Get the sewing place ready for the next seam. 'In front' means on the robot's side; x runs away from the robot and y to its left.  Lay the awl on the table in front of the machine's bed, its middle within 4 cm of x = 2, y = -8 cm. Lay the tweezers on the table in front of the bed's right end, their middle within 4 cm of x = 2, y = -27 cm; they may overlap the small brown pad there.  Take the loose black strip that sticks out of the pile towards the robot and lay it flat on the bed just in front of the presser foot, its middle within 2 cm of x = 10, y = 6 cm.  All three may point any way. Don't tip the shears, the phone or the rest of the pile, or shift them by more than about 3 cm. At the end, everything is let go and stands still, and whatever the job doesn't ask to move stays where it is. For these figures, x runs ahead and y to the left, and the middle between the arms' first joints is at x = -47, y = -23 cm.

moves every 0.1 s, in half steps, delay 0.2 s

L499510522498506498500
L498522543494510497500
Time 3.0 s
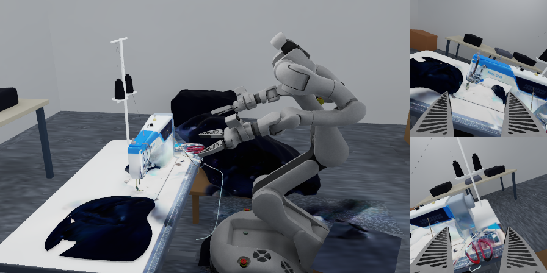C520 R512652763408536513526532591119e663611709 L494652633407535514502467595119e657608620

L496540573489518493488e473530431
L494550594485524492488e455548421
L496554605483528492487
L494552604485526492492
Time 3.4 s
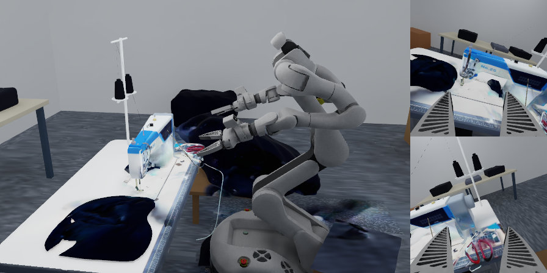C520 R512652763408536513526532591119e663611709 L493657644410538520509472596109e653613613

L492552602485526492488
L489550600483526492492
L489548600483526492488
L487548599483526494492
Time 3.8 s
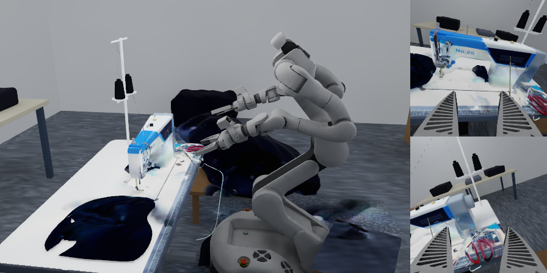C520 R512652763408536513526532591119e663611709 L493669666418547532526481595091e639626605

L487548595483524494488
L487548595483524494492
L485548595483524494488
L482548593483524494492
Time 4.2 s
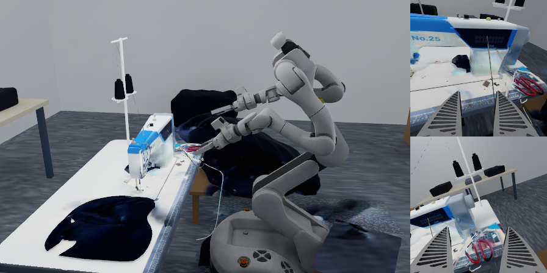C520 R512652763408536513526532591119e663611709 L493680687428556541542489590073e618641605

L480546591483524494488
L480546591483524494492
L480538579485520496491
L481532567489516495495
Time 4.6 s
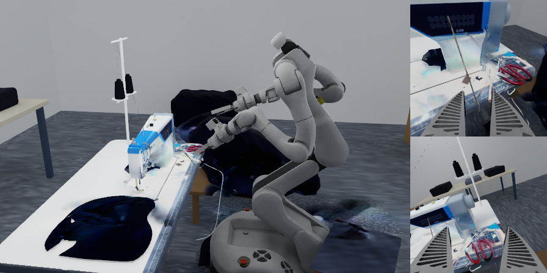C520 R512652763408536513526532591119e663611709 L493691708440565547558495581055e595651611

L486522544492510497500
L492512529496506499500
L496506513
hold
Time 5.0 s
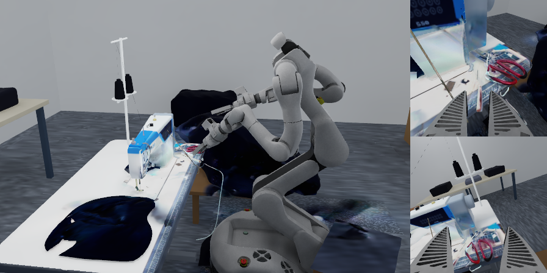C520 R512652763408536513526532591119e663611709 L491697719447570548566499575048e580653619

hold
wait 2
L495520509
L486540516
L484542516500500500495
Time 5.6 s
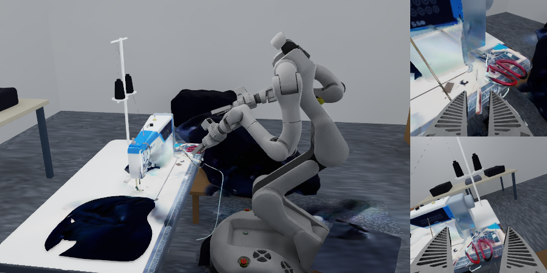C520 R512652763408536513526532591119e663611709 L490697720447570548566499575048e579653620

L486536514500500500495
L489526510
L493520505
L494510503
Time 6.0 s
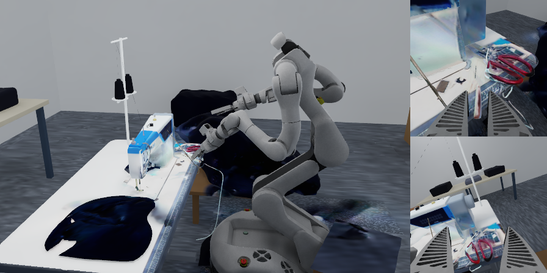C520 R512652763408536513526532591119e663611709 L488706723448571547566499575043e577653620

hold
L498498500500500502495
L498498500500500502495
L498498498500500502490
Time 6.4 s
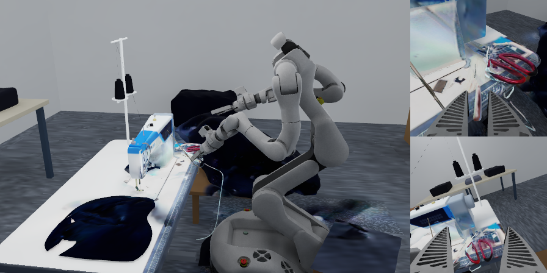C520 R512652763408536513526532591119e663611709 L487708724448571548567499575041e577653620

L498498498500500500490
L500500500500500500490
L500500500500500500490
L500500498500500500490
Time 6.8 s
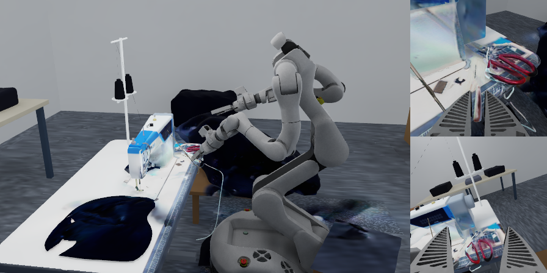C520 R512652763408536513526532591119e663611709 L487708724448570548567499575026e577653620

L500500498500500500491
L500500500500500500493
L500500500500500500494
L500500500500500500495
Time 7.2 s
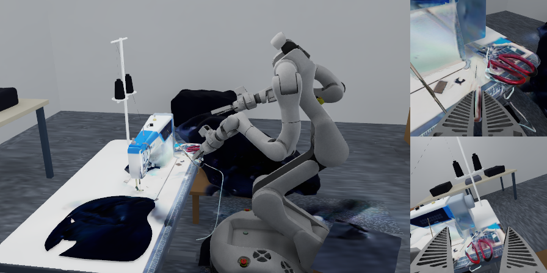C520 R512652763408536513526532591119e663611709 L487708724447570548567499575014e577653620

L500500500500500500495
L499464494500500500505
L498428488
L495446493
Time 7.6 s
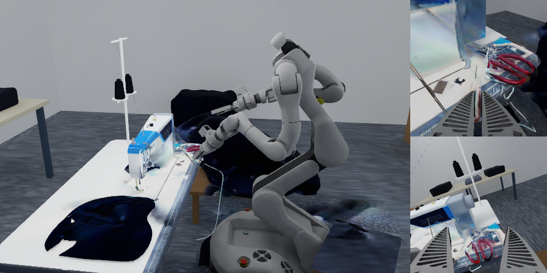C520 R512652763408536513526532591119e663611709 L487708724447570548567499575013e577653620

L498480500
hold
hold
hold
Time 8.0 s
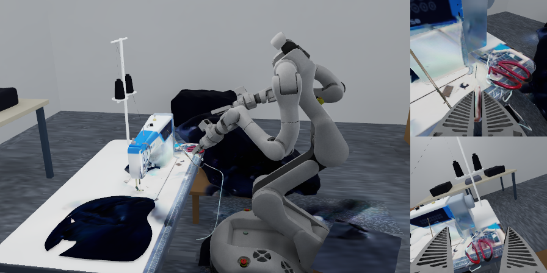C520 R512652763408536513526532591119e663611709 L487699722447570548567499575013e574652619

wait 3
L495480476500518500500
L489462449500534500500
L474454425497538504500
L478458426497538504500
L476460427497536504500
L476464429497534504500
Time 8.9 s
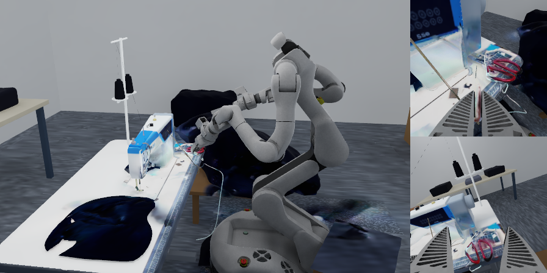C520 R512652763408536513526532591119e663611709 L486692713461570560582497557013e563645602

L479476446496524503500
L478488444496520503500e471422433
L479488436498522502500e481412432
L467490420497522504500
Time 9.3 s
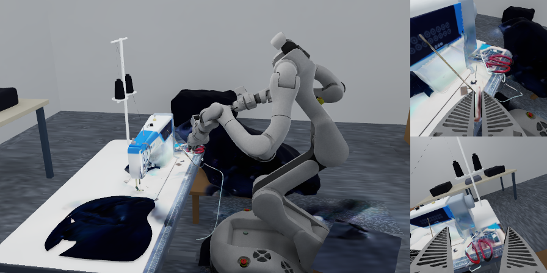C520 R512652763408536513526532591119e663611709 L483685702474570567593498538013e553629583

L471506423498518502500
L474518425498512502500
L478524426498508500500
L485520450
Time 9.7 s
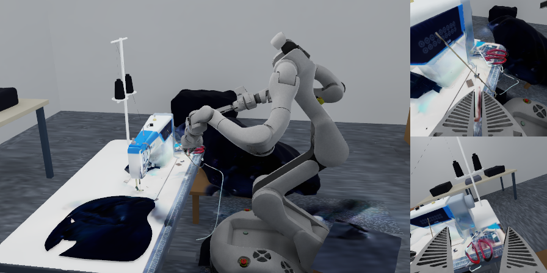C520 R512652763408536513526532591119e663611709 L479684688483570570597499524013e551615572

L483526450
L482534442
L479544432
L488532453
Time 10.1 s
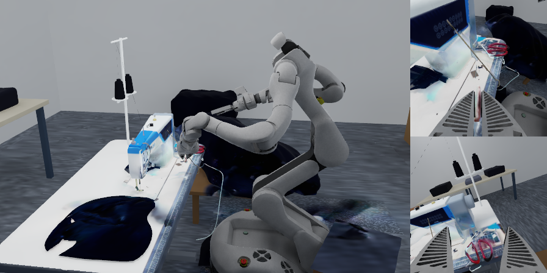C520 R512652763408536513526532591119e663611709 L476688678486570570598499521013e553610569

L488532455
L485536446
L482538442
L486532453
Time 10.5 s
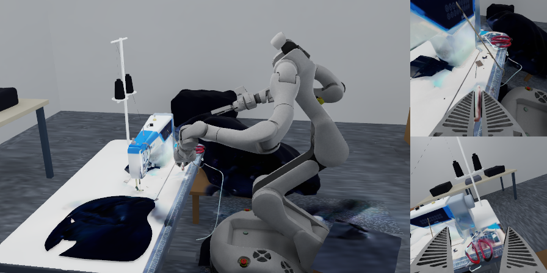C520 R512652763408536513526532591119e663611709 L473694668486570570598499521013e554609568

L490532467
L495532476
L494528485
L494522487
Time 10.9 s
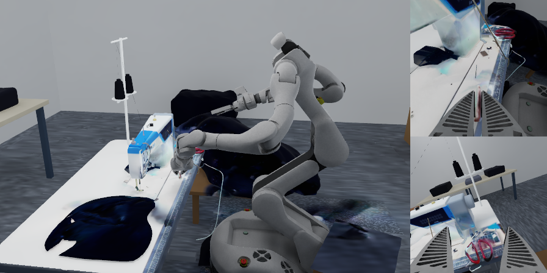C520 R512652763408536513526532591119e663611709 L470700660485570570598499522013e555609568

L494518489
L497516490
L499510494
L499512496
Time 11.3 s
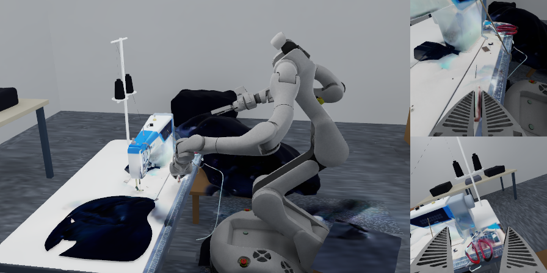C520 R512652763408536513526532591119e663611709 L469704657485570570598499522013e554611569

L500516498
L502516498
L500514498
L500512498
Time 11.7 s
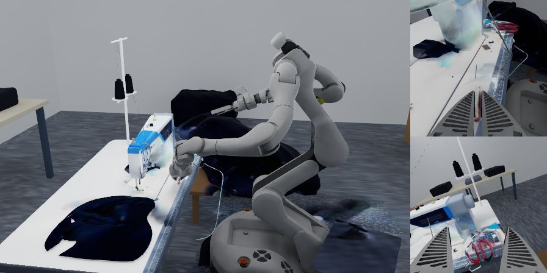C520 R512652763408536513526532591119e663611709 L469706657485570570598499522013e554612569

L500506498
L500504498
L500504498498502502526
L502504498498502502526
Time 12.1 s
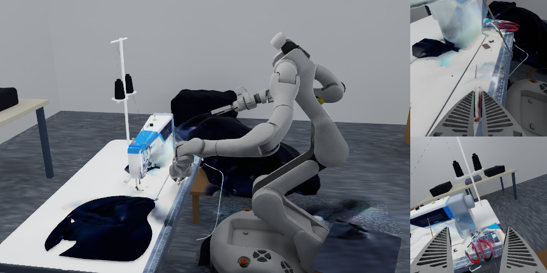C520 R512652763408536513526532591119e663611709 L469707657485570570598499522013e554612570

L502506498500502500515
L502504498
hold
hold
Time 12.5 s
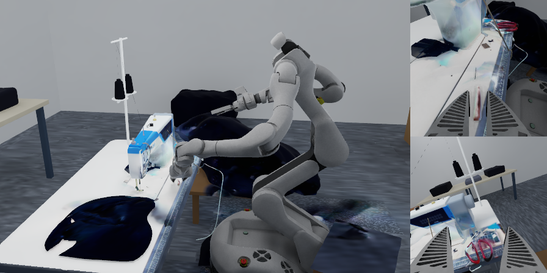C520 R512652763408536513526532591119e663611709 L469707657486570570598499521037e554612570

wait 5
L500488498
L499474496
L486454514500498500495
L477444535500498498495
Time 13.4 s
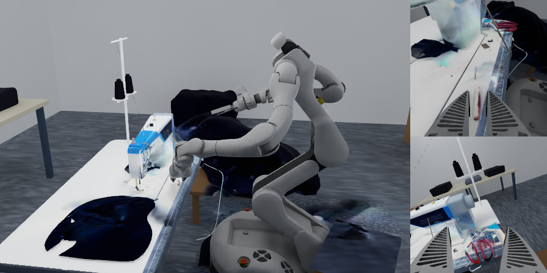C520 R512652763408536513526532591119e663611709 L469706657486570570598500520037e553612570

L466452549502484502491
L465470557506470503494
L484494549506466503493
L495504539506464501496
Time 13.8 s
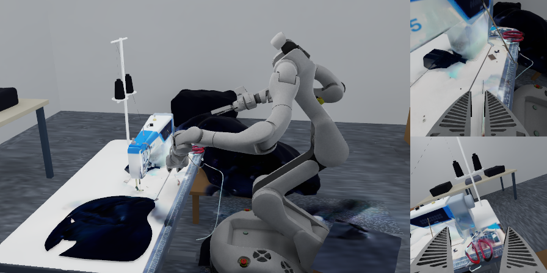C520 R512652763408536513526532591119e663611709 L463697662481570569597501525028e552610570

L503508534508464499494
L503510534508466501500
L503510534506466501495
L501508534508464501500
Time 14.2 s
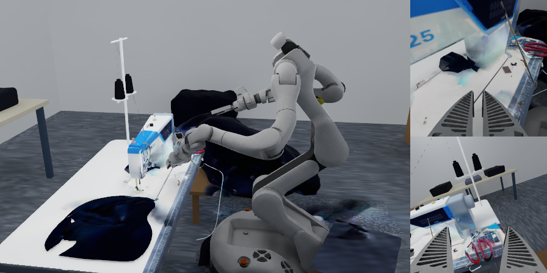C520 R512652763408536513526532591119e663611709 L458696670459566563585503552017e560620572

L499504534508464501495
L499504534508464501500
L497504535508466501500
L496506533508466501500
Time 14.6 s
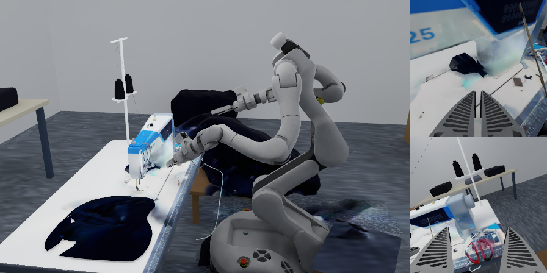C520 R512652763408536513526532591119e663611709 L456697675443562554571503571011e568631579

L492508533508464503495
L491512538508464503495
L487520540506476501500
L481528539504486499500
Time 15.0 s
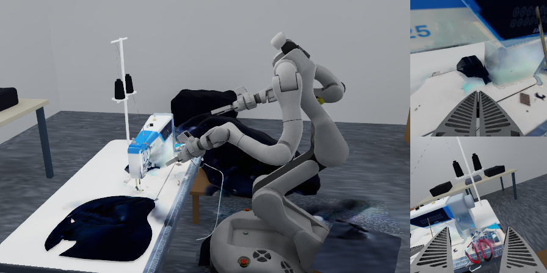C520 R512652763408536513526532591119e663611709 L453698681429558540550501586002e575644593

L481522523502492500500
L488512514
L493506505
hold
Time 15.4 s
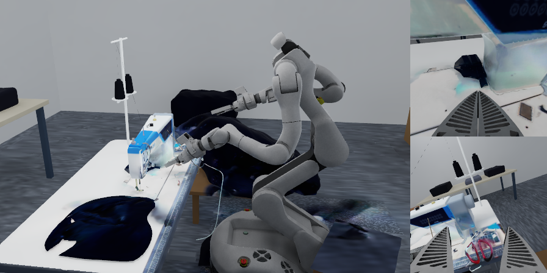C520 R512652763408536513526532591119e663611709 L450703689425557533539499592000e576650606

hold
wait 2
L480502517
L460504534500502500500
L447500539
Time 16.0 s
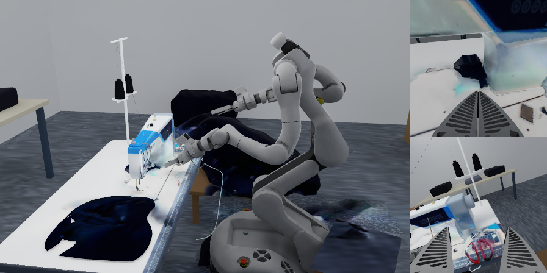C520 R512652763408536513526532591119e663611709 L449704690425557532539499592000e574650607

L447500539500502502500
L467498527
L483506512
L493520507
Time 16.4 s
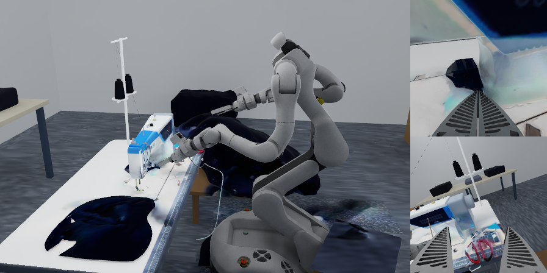C520 R512652763408536513526532591119e663611709 L440705697425557533540499592000e566650612

L497518504
L498510502
L500504502
L502504502
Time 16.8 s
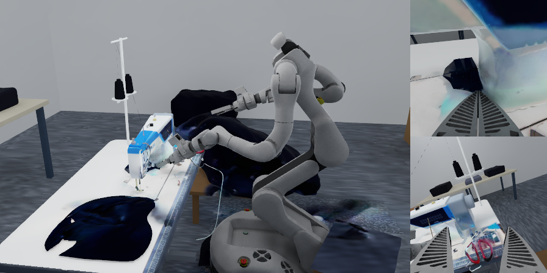C520 R512652763408536513526532591119e663611709 L439708698425557533540499592000e564649613

L502504498500506500500
L503504492500510500500
L502504486500512498500
L502504484500512498500
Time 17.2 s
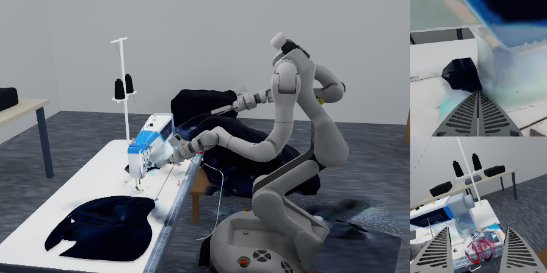C520 R512652763408536513526532591119e663611709 L439708698425557535541499591000e564649613

L502502484500510498500
L502502484500510500500
L503494490500506500505
L501484494500502498505
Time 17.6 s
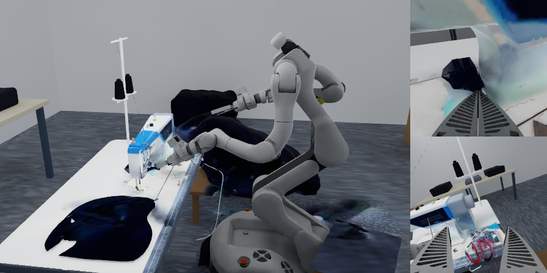C520 R512652763408536513526532591119e663611709 L439708696428557541549499587000e562647607

L506480499500500498535
L508478497500500500535
L506488497502500498519
L506500497
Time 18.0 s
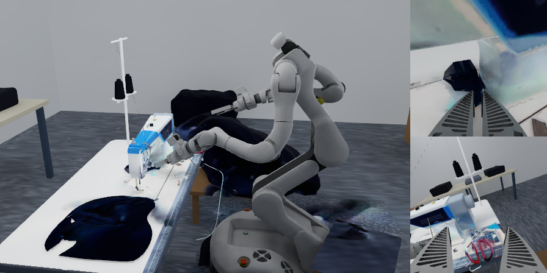C520 R512652763408536513526532591119e663611709 L439704695429556542551500586024e561646604

L504504499
L504502499
hold
hold
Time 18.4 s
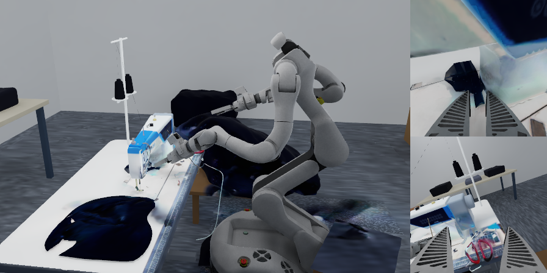C520 R512652763408536513526532591119e663611709 L439703694429557542551500586034e562646604

hold
hold
hold
L492506503500494500500
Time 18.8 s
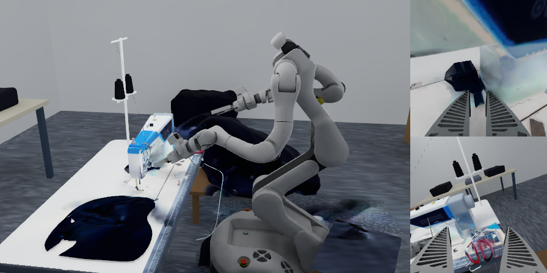C520 R512652763408536513526532591119e663611709 L439703694430557542551499586034e562646604

L483512506500488500500
L487516508500492500500
L491514505
L494510501
L496506501
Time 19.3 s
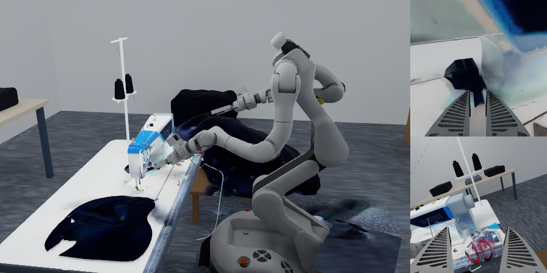C520 R512652763408536513526532591119e663611709 L438707695428558539547498588034e562647607

L496502503
L498502502
hold
hold
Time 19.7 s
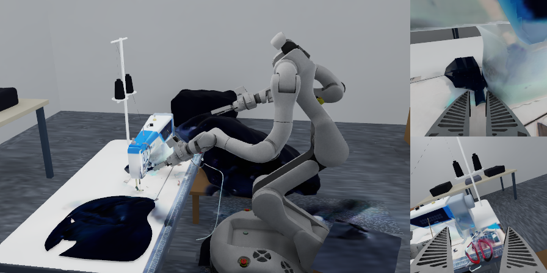C520 R512652763408536513526532591119e663611709 L438708695428558539546499589034e562647607

L496498503498498502495
L496498503498498502495
L498498500500500502490
L498500498500500500490
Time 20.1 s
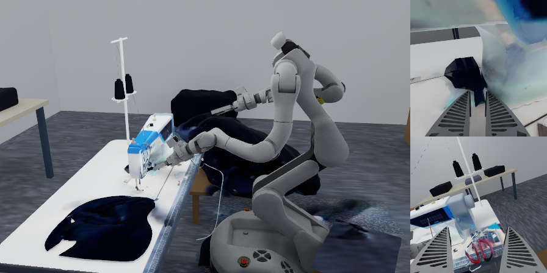C520 R512652763408536513526532591119e663611709 L438708695428557538546499589031e562647608

L500502498500500500490
L500502498500500500491
L500500498500500500491
L500500500500500500495
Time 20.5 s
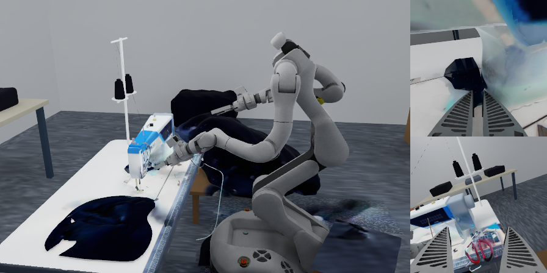C520 R512652763408536513526532591119e663611709 L437708695427557538546499589018e562647608

L500500500500500500495
L502492498500500500495
L503486496500500500505
L509484491
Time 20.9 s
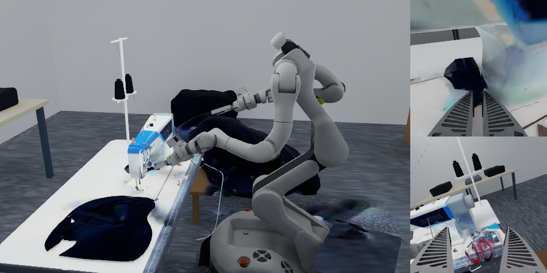C520 R512652763408536513526532591119e663611709 L437708695427557538546499589018e562647608

L515486490
L511494494
L506500499
hold
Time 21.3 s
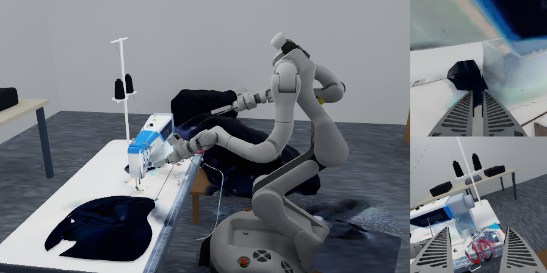C520 R512652763408536513526532591119e663611709 L439705694427557538546500589018e563647607

hold
L521492479
L541484458
L536492467
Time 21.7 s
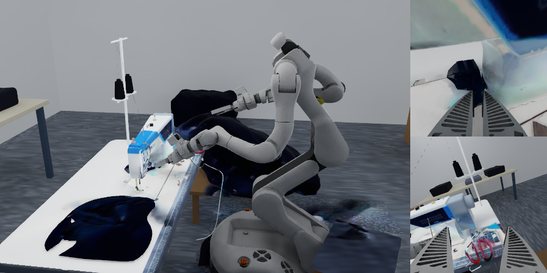C520 R512652763408536513526532591119e663611709 L439704693427557538546499589018e564647606

L527500462500506498500
L521498443500510500500
L516498441498510500500
L513500444500512500500
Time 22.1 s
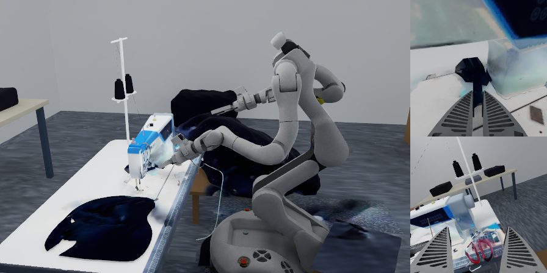C520 R512652763408536513526532591119e663611709 L445702684428557540548499588018e570645598

L506500437500516500500
L503504431500516500500
L503504429500514500500
L504504427498514500500
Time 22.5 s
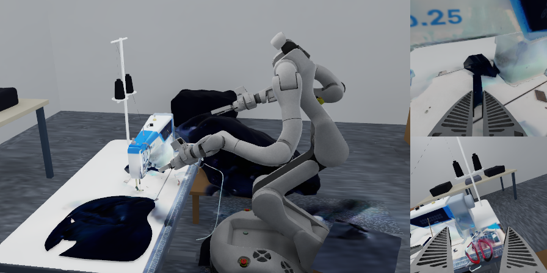C520 R512652763408536513526532591119e663611709 L447701671432557547556499583018e573639586

L505504431498514500500
L503504431500514500500
L503504429500516500500
L503504429500516500500
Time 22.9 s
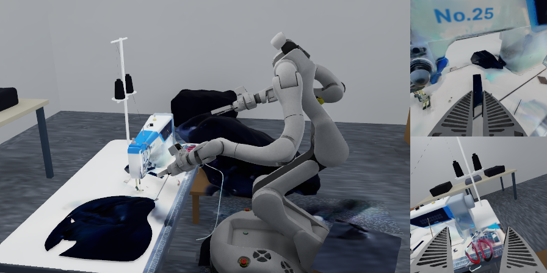C520 R512652763408536513526532591119e663611709 L447701657437557553564499577018e574630576

L500504427500512500500
L499506430498510500500
L498506442498508500500
L495506450
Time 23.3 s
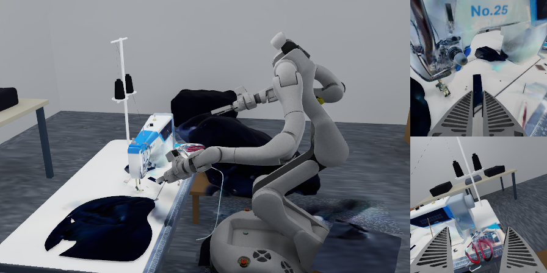C520 R512652763408536513526532591119e663611709 L448702642443557559572499570018e573623570

L492504459
L493506467
L494504473
L495502480
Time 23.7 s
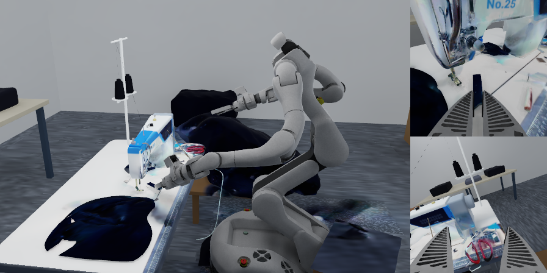C520 R512652763408536513526532591119e663611709 L448704633445557561573499568018e572620569

L496504486
L497508490
L497510492
L499510494
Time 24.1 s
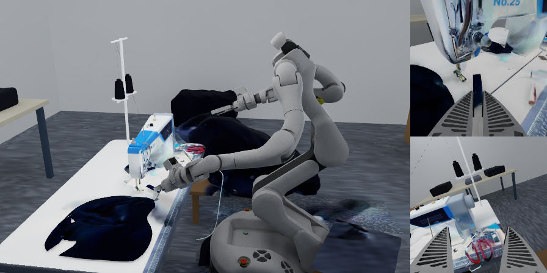C520 R512652763408536513526532591119e663611709 L447705629444557560573499568018e571620568

L499510496
L500510500
L500508502
L500504502500502500518
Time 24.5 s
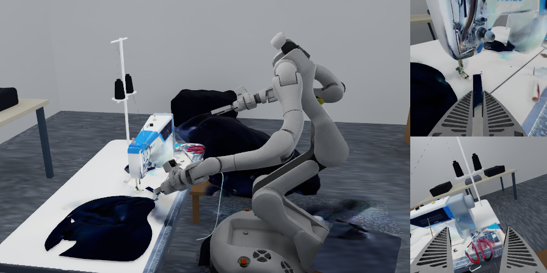C520 R512652763408536513526532591119e663611709 L447707627444557560573499568018e571620569

L500502502500502500518
L498500502500500500512
hold
hold
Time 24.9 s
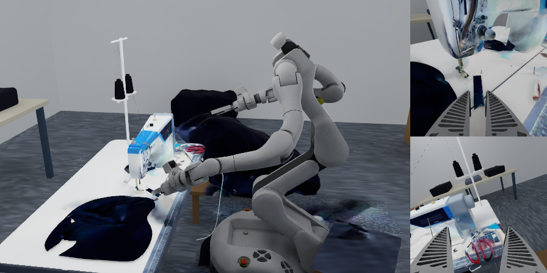C520 R512652763408536513526532591119e662611709 L447708627444557561573499568034e570620569

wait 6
R494506501504492497500 L504488497
R486512504505486495500 L505476493
R472516504509476493492e488578603 L524456483502498502500
R466522505513468490492e476590636 L541442478502494502500
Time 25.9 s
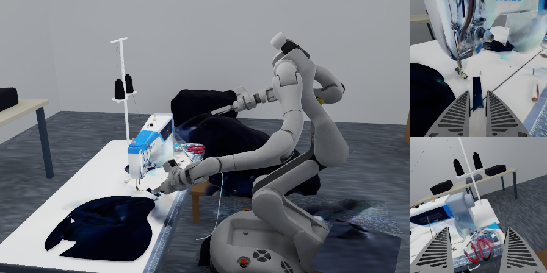C520 R511653764408538511523530592119e662614713 L447706628444557561574500568035e572620568

R462524503517464490492 L575448476502490500507
R460522503517464490495 L598454475504486499507
R460522505515464490492 L612464475506484499508
R461522507515464490494 L614468477508484499506
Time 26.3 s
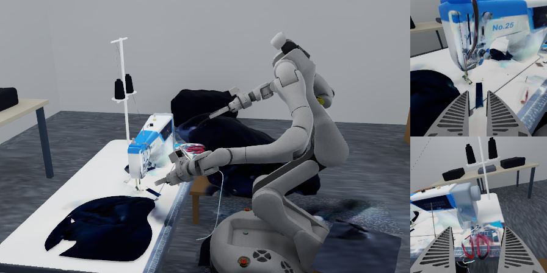C520 R506658765410544495505520598107e656629736 L453691622438554557569502573039e585614564

R463524509517464490492 L598472479506486499506
R465524511517464488494 L580474481506488499500
R466524515517466488492 L555482489506492499500
R464522517517466490494 L535488493504494499500
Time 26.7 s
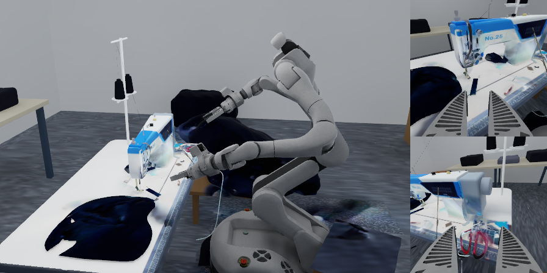C520 R499664766418553477481511597094e644636762 L471682616431550552561501579047e609609564

R464524515517464490492 L516490498
R463524513517464490495 L506494501
R464522515519466489492 L500496500
R464522515519466489494 L498496500
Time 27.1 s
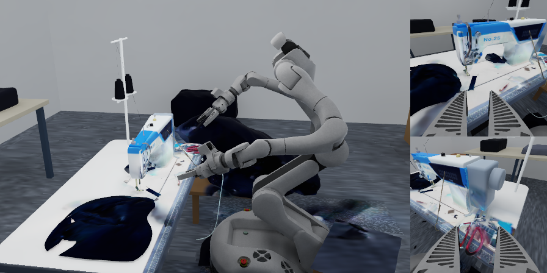C520 R493670768430562464458504590082e630631784 L478680615430550550558500582048e617607566

R462520517517464490492 L498496500
R460518519517466492494 L498494500
R457514524519466491492
R457512524519466491495
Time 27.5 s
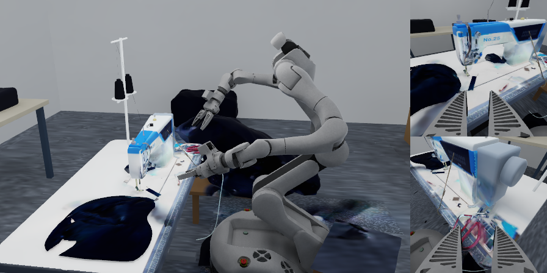C520 R487677769447572456436500577070e614621799 L478680615429550550558499582048e618607566

R448500531520466495492
R442492532518468498494e391492503
R429488530516468498489e381516484
R425492512514466498492
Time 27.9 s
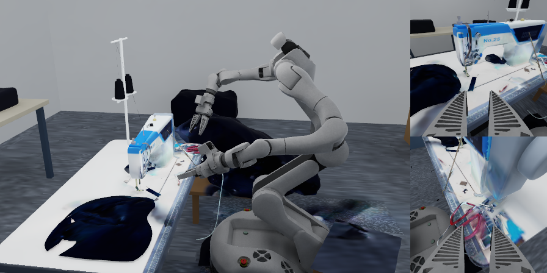C520 R485685770465581453420501561059e597612807 L478680615429549551558499582048e618607566

R411504500512468498489
R405524487510472499493
R412530474502484502492e395492458
R418522477501496504500
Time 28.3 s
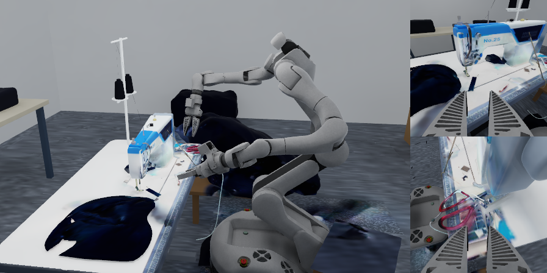C520 R475691776482588457408501540043e574617801 L478680615429549551558499582048e618607566

R443514483
R468514484
R485510494e490492499
R494504499e497490506
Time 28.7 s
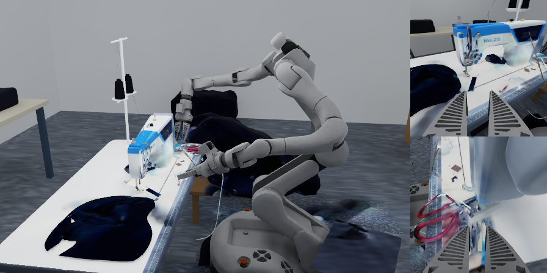C520 R462699771485589457406500534035e557617792 L478680615429549551558499582048e618607566

R491492507
R496496503
hold
hold
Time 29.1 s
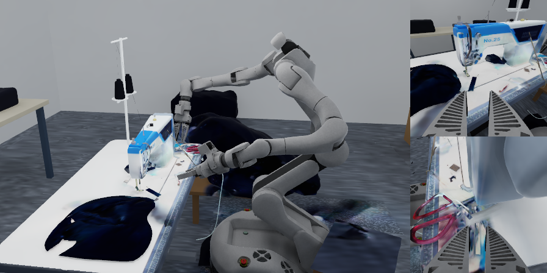C520 R461700770485589457406500533035e555616792 L478680615429549551558499582048e618607566

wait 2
R497508494500498502500
R496518488500496502500
R498526486500494500500
R500530488500494498500
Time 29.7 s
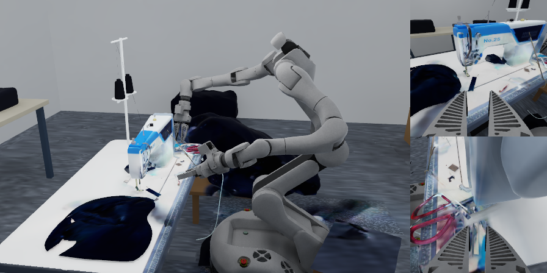C520 R459700770484589457406499533035e555616792 L478680615429549551558499582048e618607566

R499524492e488490498
R500518498e493486505
R495498509
R508500501
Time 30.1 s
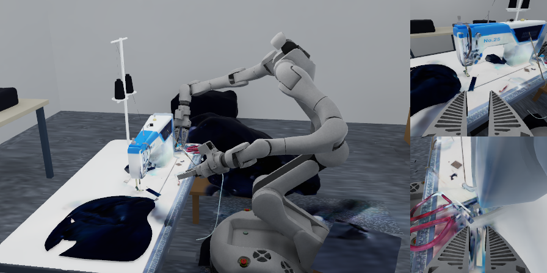C520 R460706767487589456404501529035e553616790 L478680615429549551558499582048e618607566

R516504498
R518506498
R508504501e506488511
R497504504e493486505
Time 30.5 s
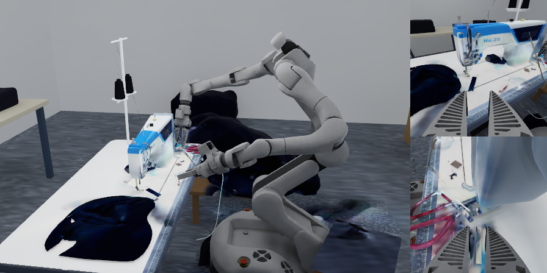C520 R461706767486589456404499529035e555615792 L478680615429549551558499582048e618607566

R489498508
R492498503
R500506500
R502506500
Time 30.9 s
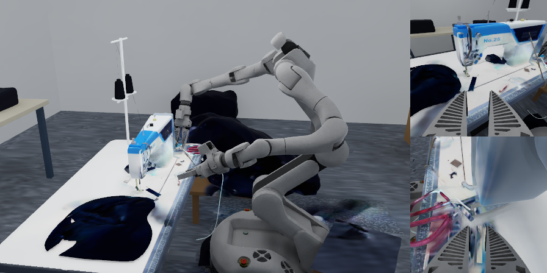C520 R461706768486589456405500530035e555614793 L478680615429549551558499582048e618607566

R502506500
R502506500e499488506
R502506500e499488506
R495496505
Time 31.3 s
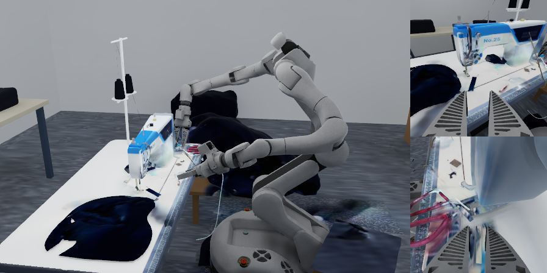C520 R461707767486589456405499530035e554614793 L478680615429549551558499582048e618607566

R498500502500500500493
R502502502500500500493
R502502502500500500486
R502502500500500500486
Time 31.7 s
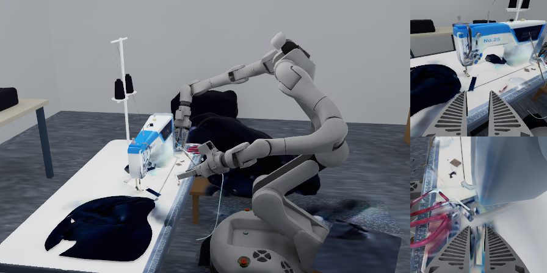C520 R461707767486589456405500530029e554612793 L478680615429549551558499582048e618607566

R502502500500500500488
R502500500500500500493
R502500500500500500493
R502490500500500500493
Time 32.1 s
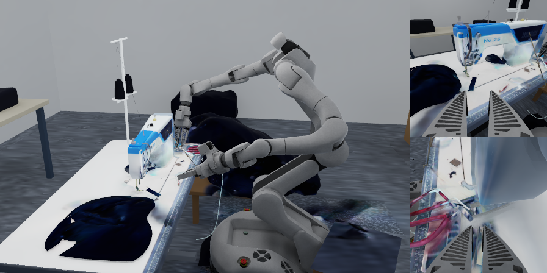C520 R461707767486589456405499530022e554612793 L478680615429549551558499582048e618607566

R502478502
R504460512
R503446520
R498460516
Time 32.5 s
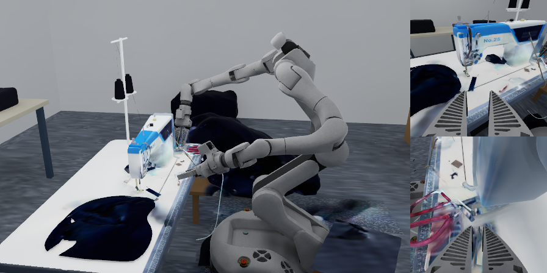C520 R462705767486589456404500529022e555611795 L478680615429549551558499582048e618607566

R495482507
R496492501
R496492501
R496492501
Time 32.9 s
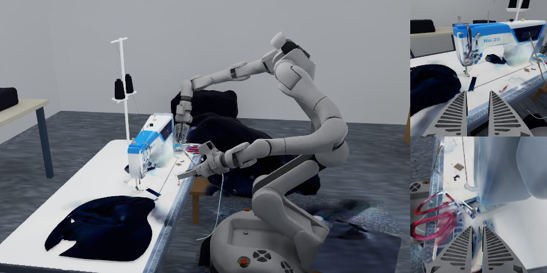C520 R462700770486589457404500529022e556609797 L478680615429549551558499582048e618607566

R496492501
R498494500
hold
hold
hold
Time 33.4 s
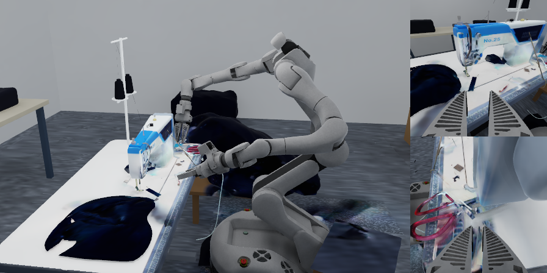C520 R462699770486589456405499530022e557608797 L478680615429549551558499582048e618607566

hold
R520486485
R542472470
R552470469
R545480460
R535488447502498500490
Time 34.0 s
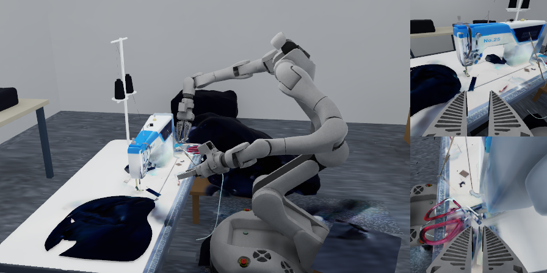C520 R467695765486589456404499529022e561607801 L478680615429549551558499582048e618607566

R529490446502496500490
R518496439500494500490
R509504432500494500490
R505508429500494500490
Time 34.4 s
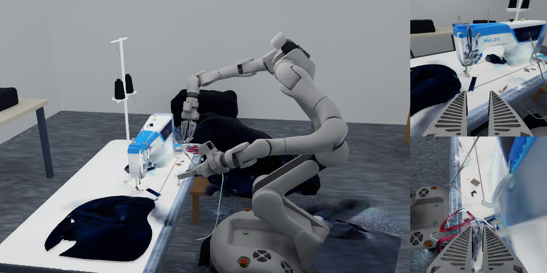C520 R473691754487589456404499528022e566605804 L478680615429549551558499582048e618607566

R506510427500494500490
R506512427500494500490
R508512428500492498490
R507516428502494500490
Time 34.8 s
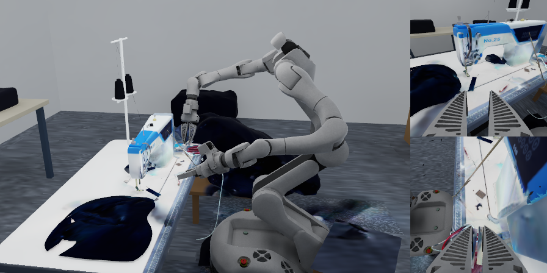C520 R474691740488589455403499524022e563606802 L478680615429549551558499582048e618607566

R500520427502494500490
R501520435500494500490
R498526438500496500493
R496534442502498500493
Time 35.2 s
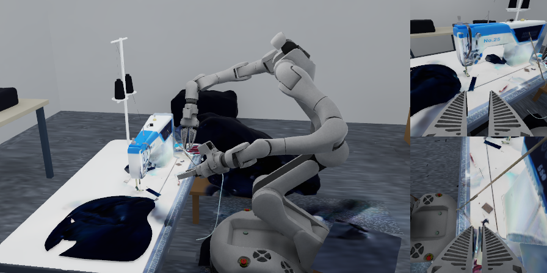C520 R475693727491589455402500520018e558609798 L478680615429549551558499582048e618607566

R500530456502500500493
R499528466
R500530470
R500530472
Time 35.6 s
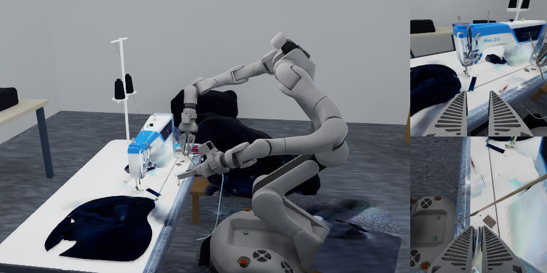C520 R474697715491589455402499519018e553613792 L478680615429549551558499582048e618607566

R499526478
R500522482
R501518492
R502520498
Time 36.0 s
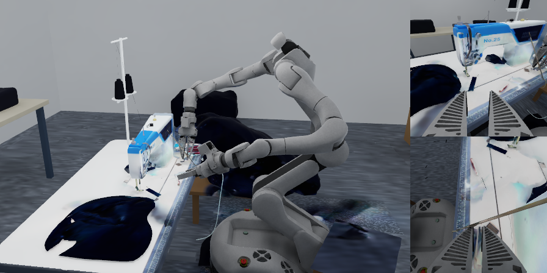C520 R473701709491589455402500519018e551615789 L478680615429549551558499582048e618607566

R502522502
R502522500
R502520498
R502520498
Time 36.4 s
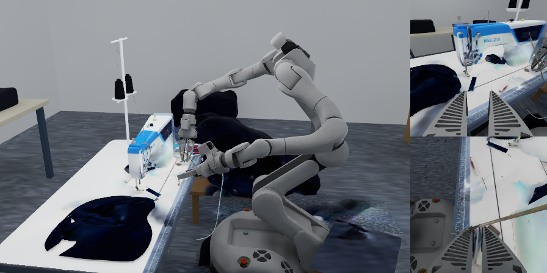C520 R473703708491589455402500519018e551616788 L478680615429549551558499582048e618607566

R502518500
R502518502
R502514502500498500516
R502512502500498500516
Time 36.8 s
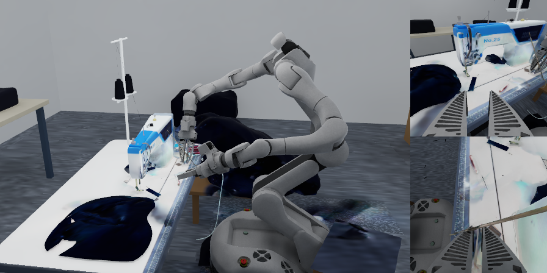C520 R473705708491589455402500519018e551617787 L478680615429549551558499582048e618607566

R502510502502500500511
R506510501
R506510501
R504508501
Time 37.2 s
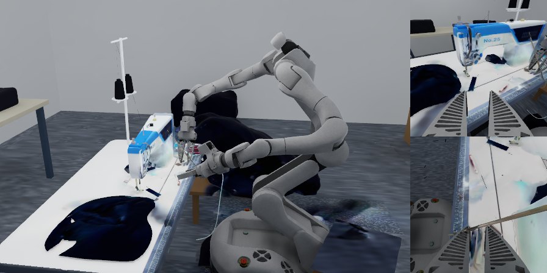C520 R473705708491589455402500519032e551618787 L478680615429549551558499582048e618607566

R502506502
hold
hold
hold
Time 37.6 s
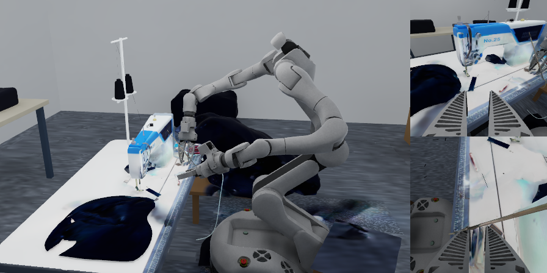C520 R473706708491589455402500519032e551618787 L478680615429549551558499582048e618607566

hold
R501490504
R501478506
R504458518498502500500
R509442525496506501500
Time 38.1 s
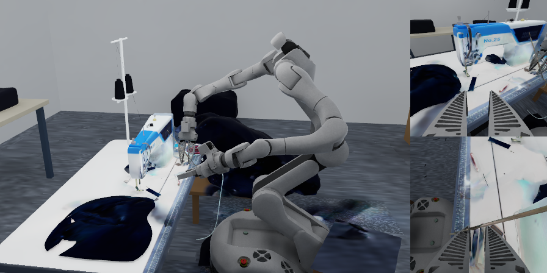C520 R474706708491589455402500519032e551618787 L478680615429549551558499582048e618607566

R520434544496514503506
R532432554494520503506
R541438563494522501507
R545442565494522501505
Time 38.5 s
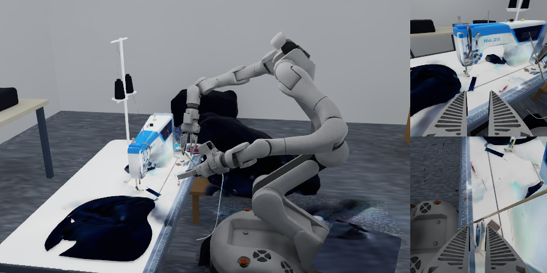C520 R477694713487587453403499525036e557613795 L478680615429549551558499582048e618607566

R538452557496518501506
R535462550498516500500e561476534
R521472534498512500500e543486520
R525494521497508496500
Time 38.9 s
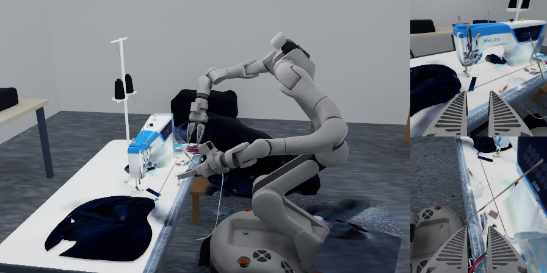C520 R484682724479585451407499538043e570607805 L478680615429549551558499582048e618607566

R510494511
R501494506
R498494500
R496494499
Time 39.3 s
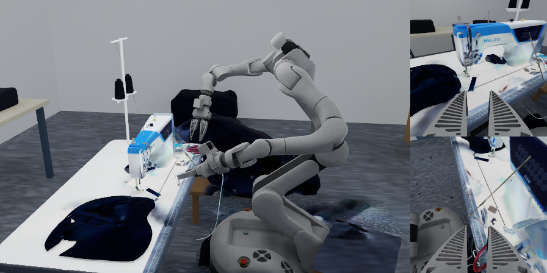C520 R487680728478585452409500542044e576604808 L478680615429549551558499582048e618607566

R496492499
R496492499
R498496498
hold
hold
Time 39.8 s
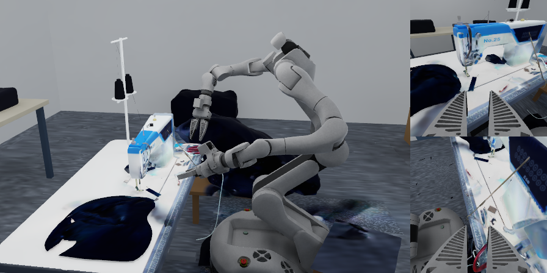C520 R487679728478585452409500543044e576604808 L478680615429549551558499582048e618607566

hold
hold
hold
hold
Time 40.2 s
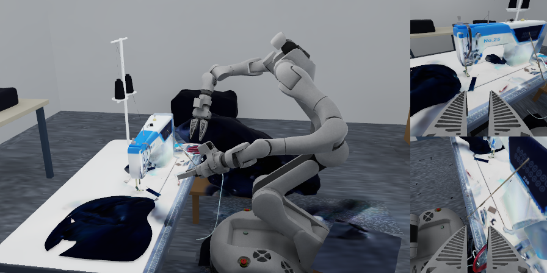C520 R487679728478585451409500542044e576604808 L478680615429549551558499582048e618607566

hold
hold
hold
hold
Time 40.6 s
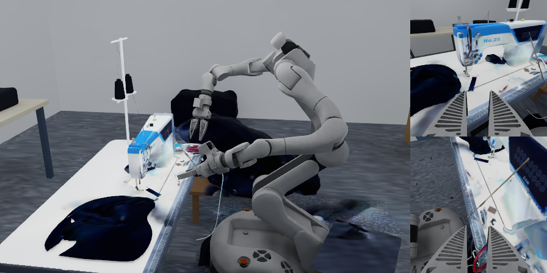C520 R487679728477584451409500542044e576604808 L478680615429549551558499582048e618607566

hold
hold
hold
hold
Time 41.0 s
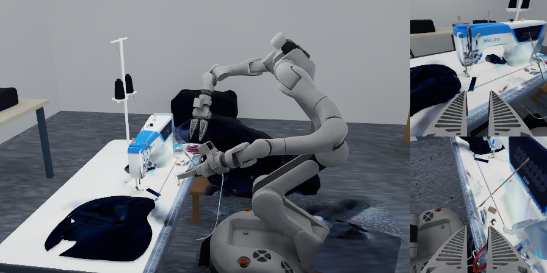C520 R487679728478584451409500542044e576604808 L478680615429549551558499582048e618607566

done
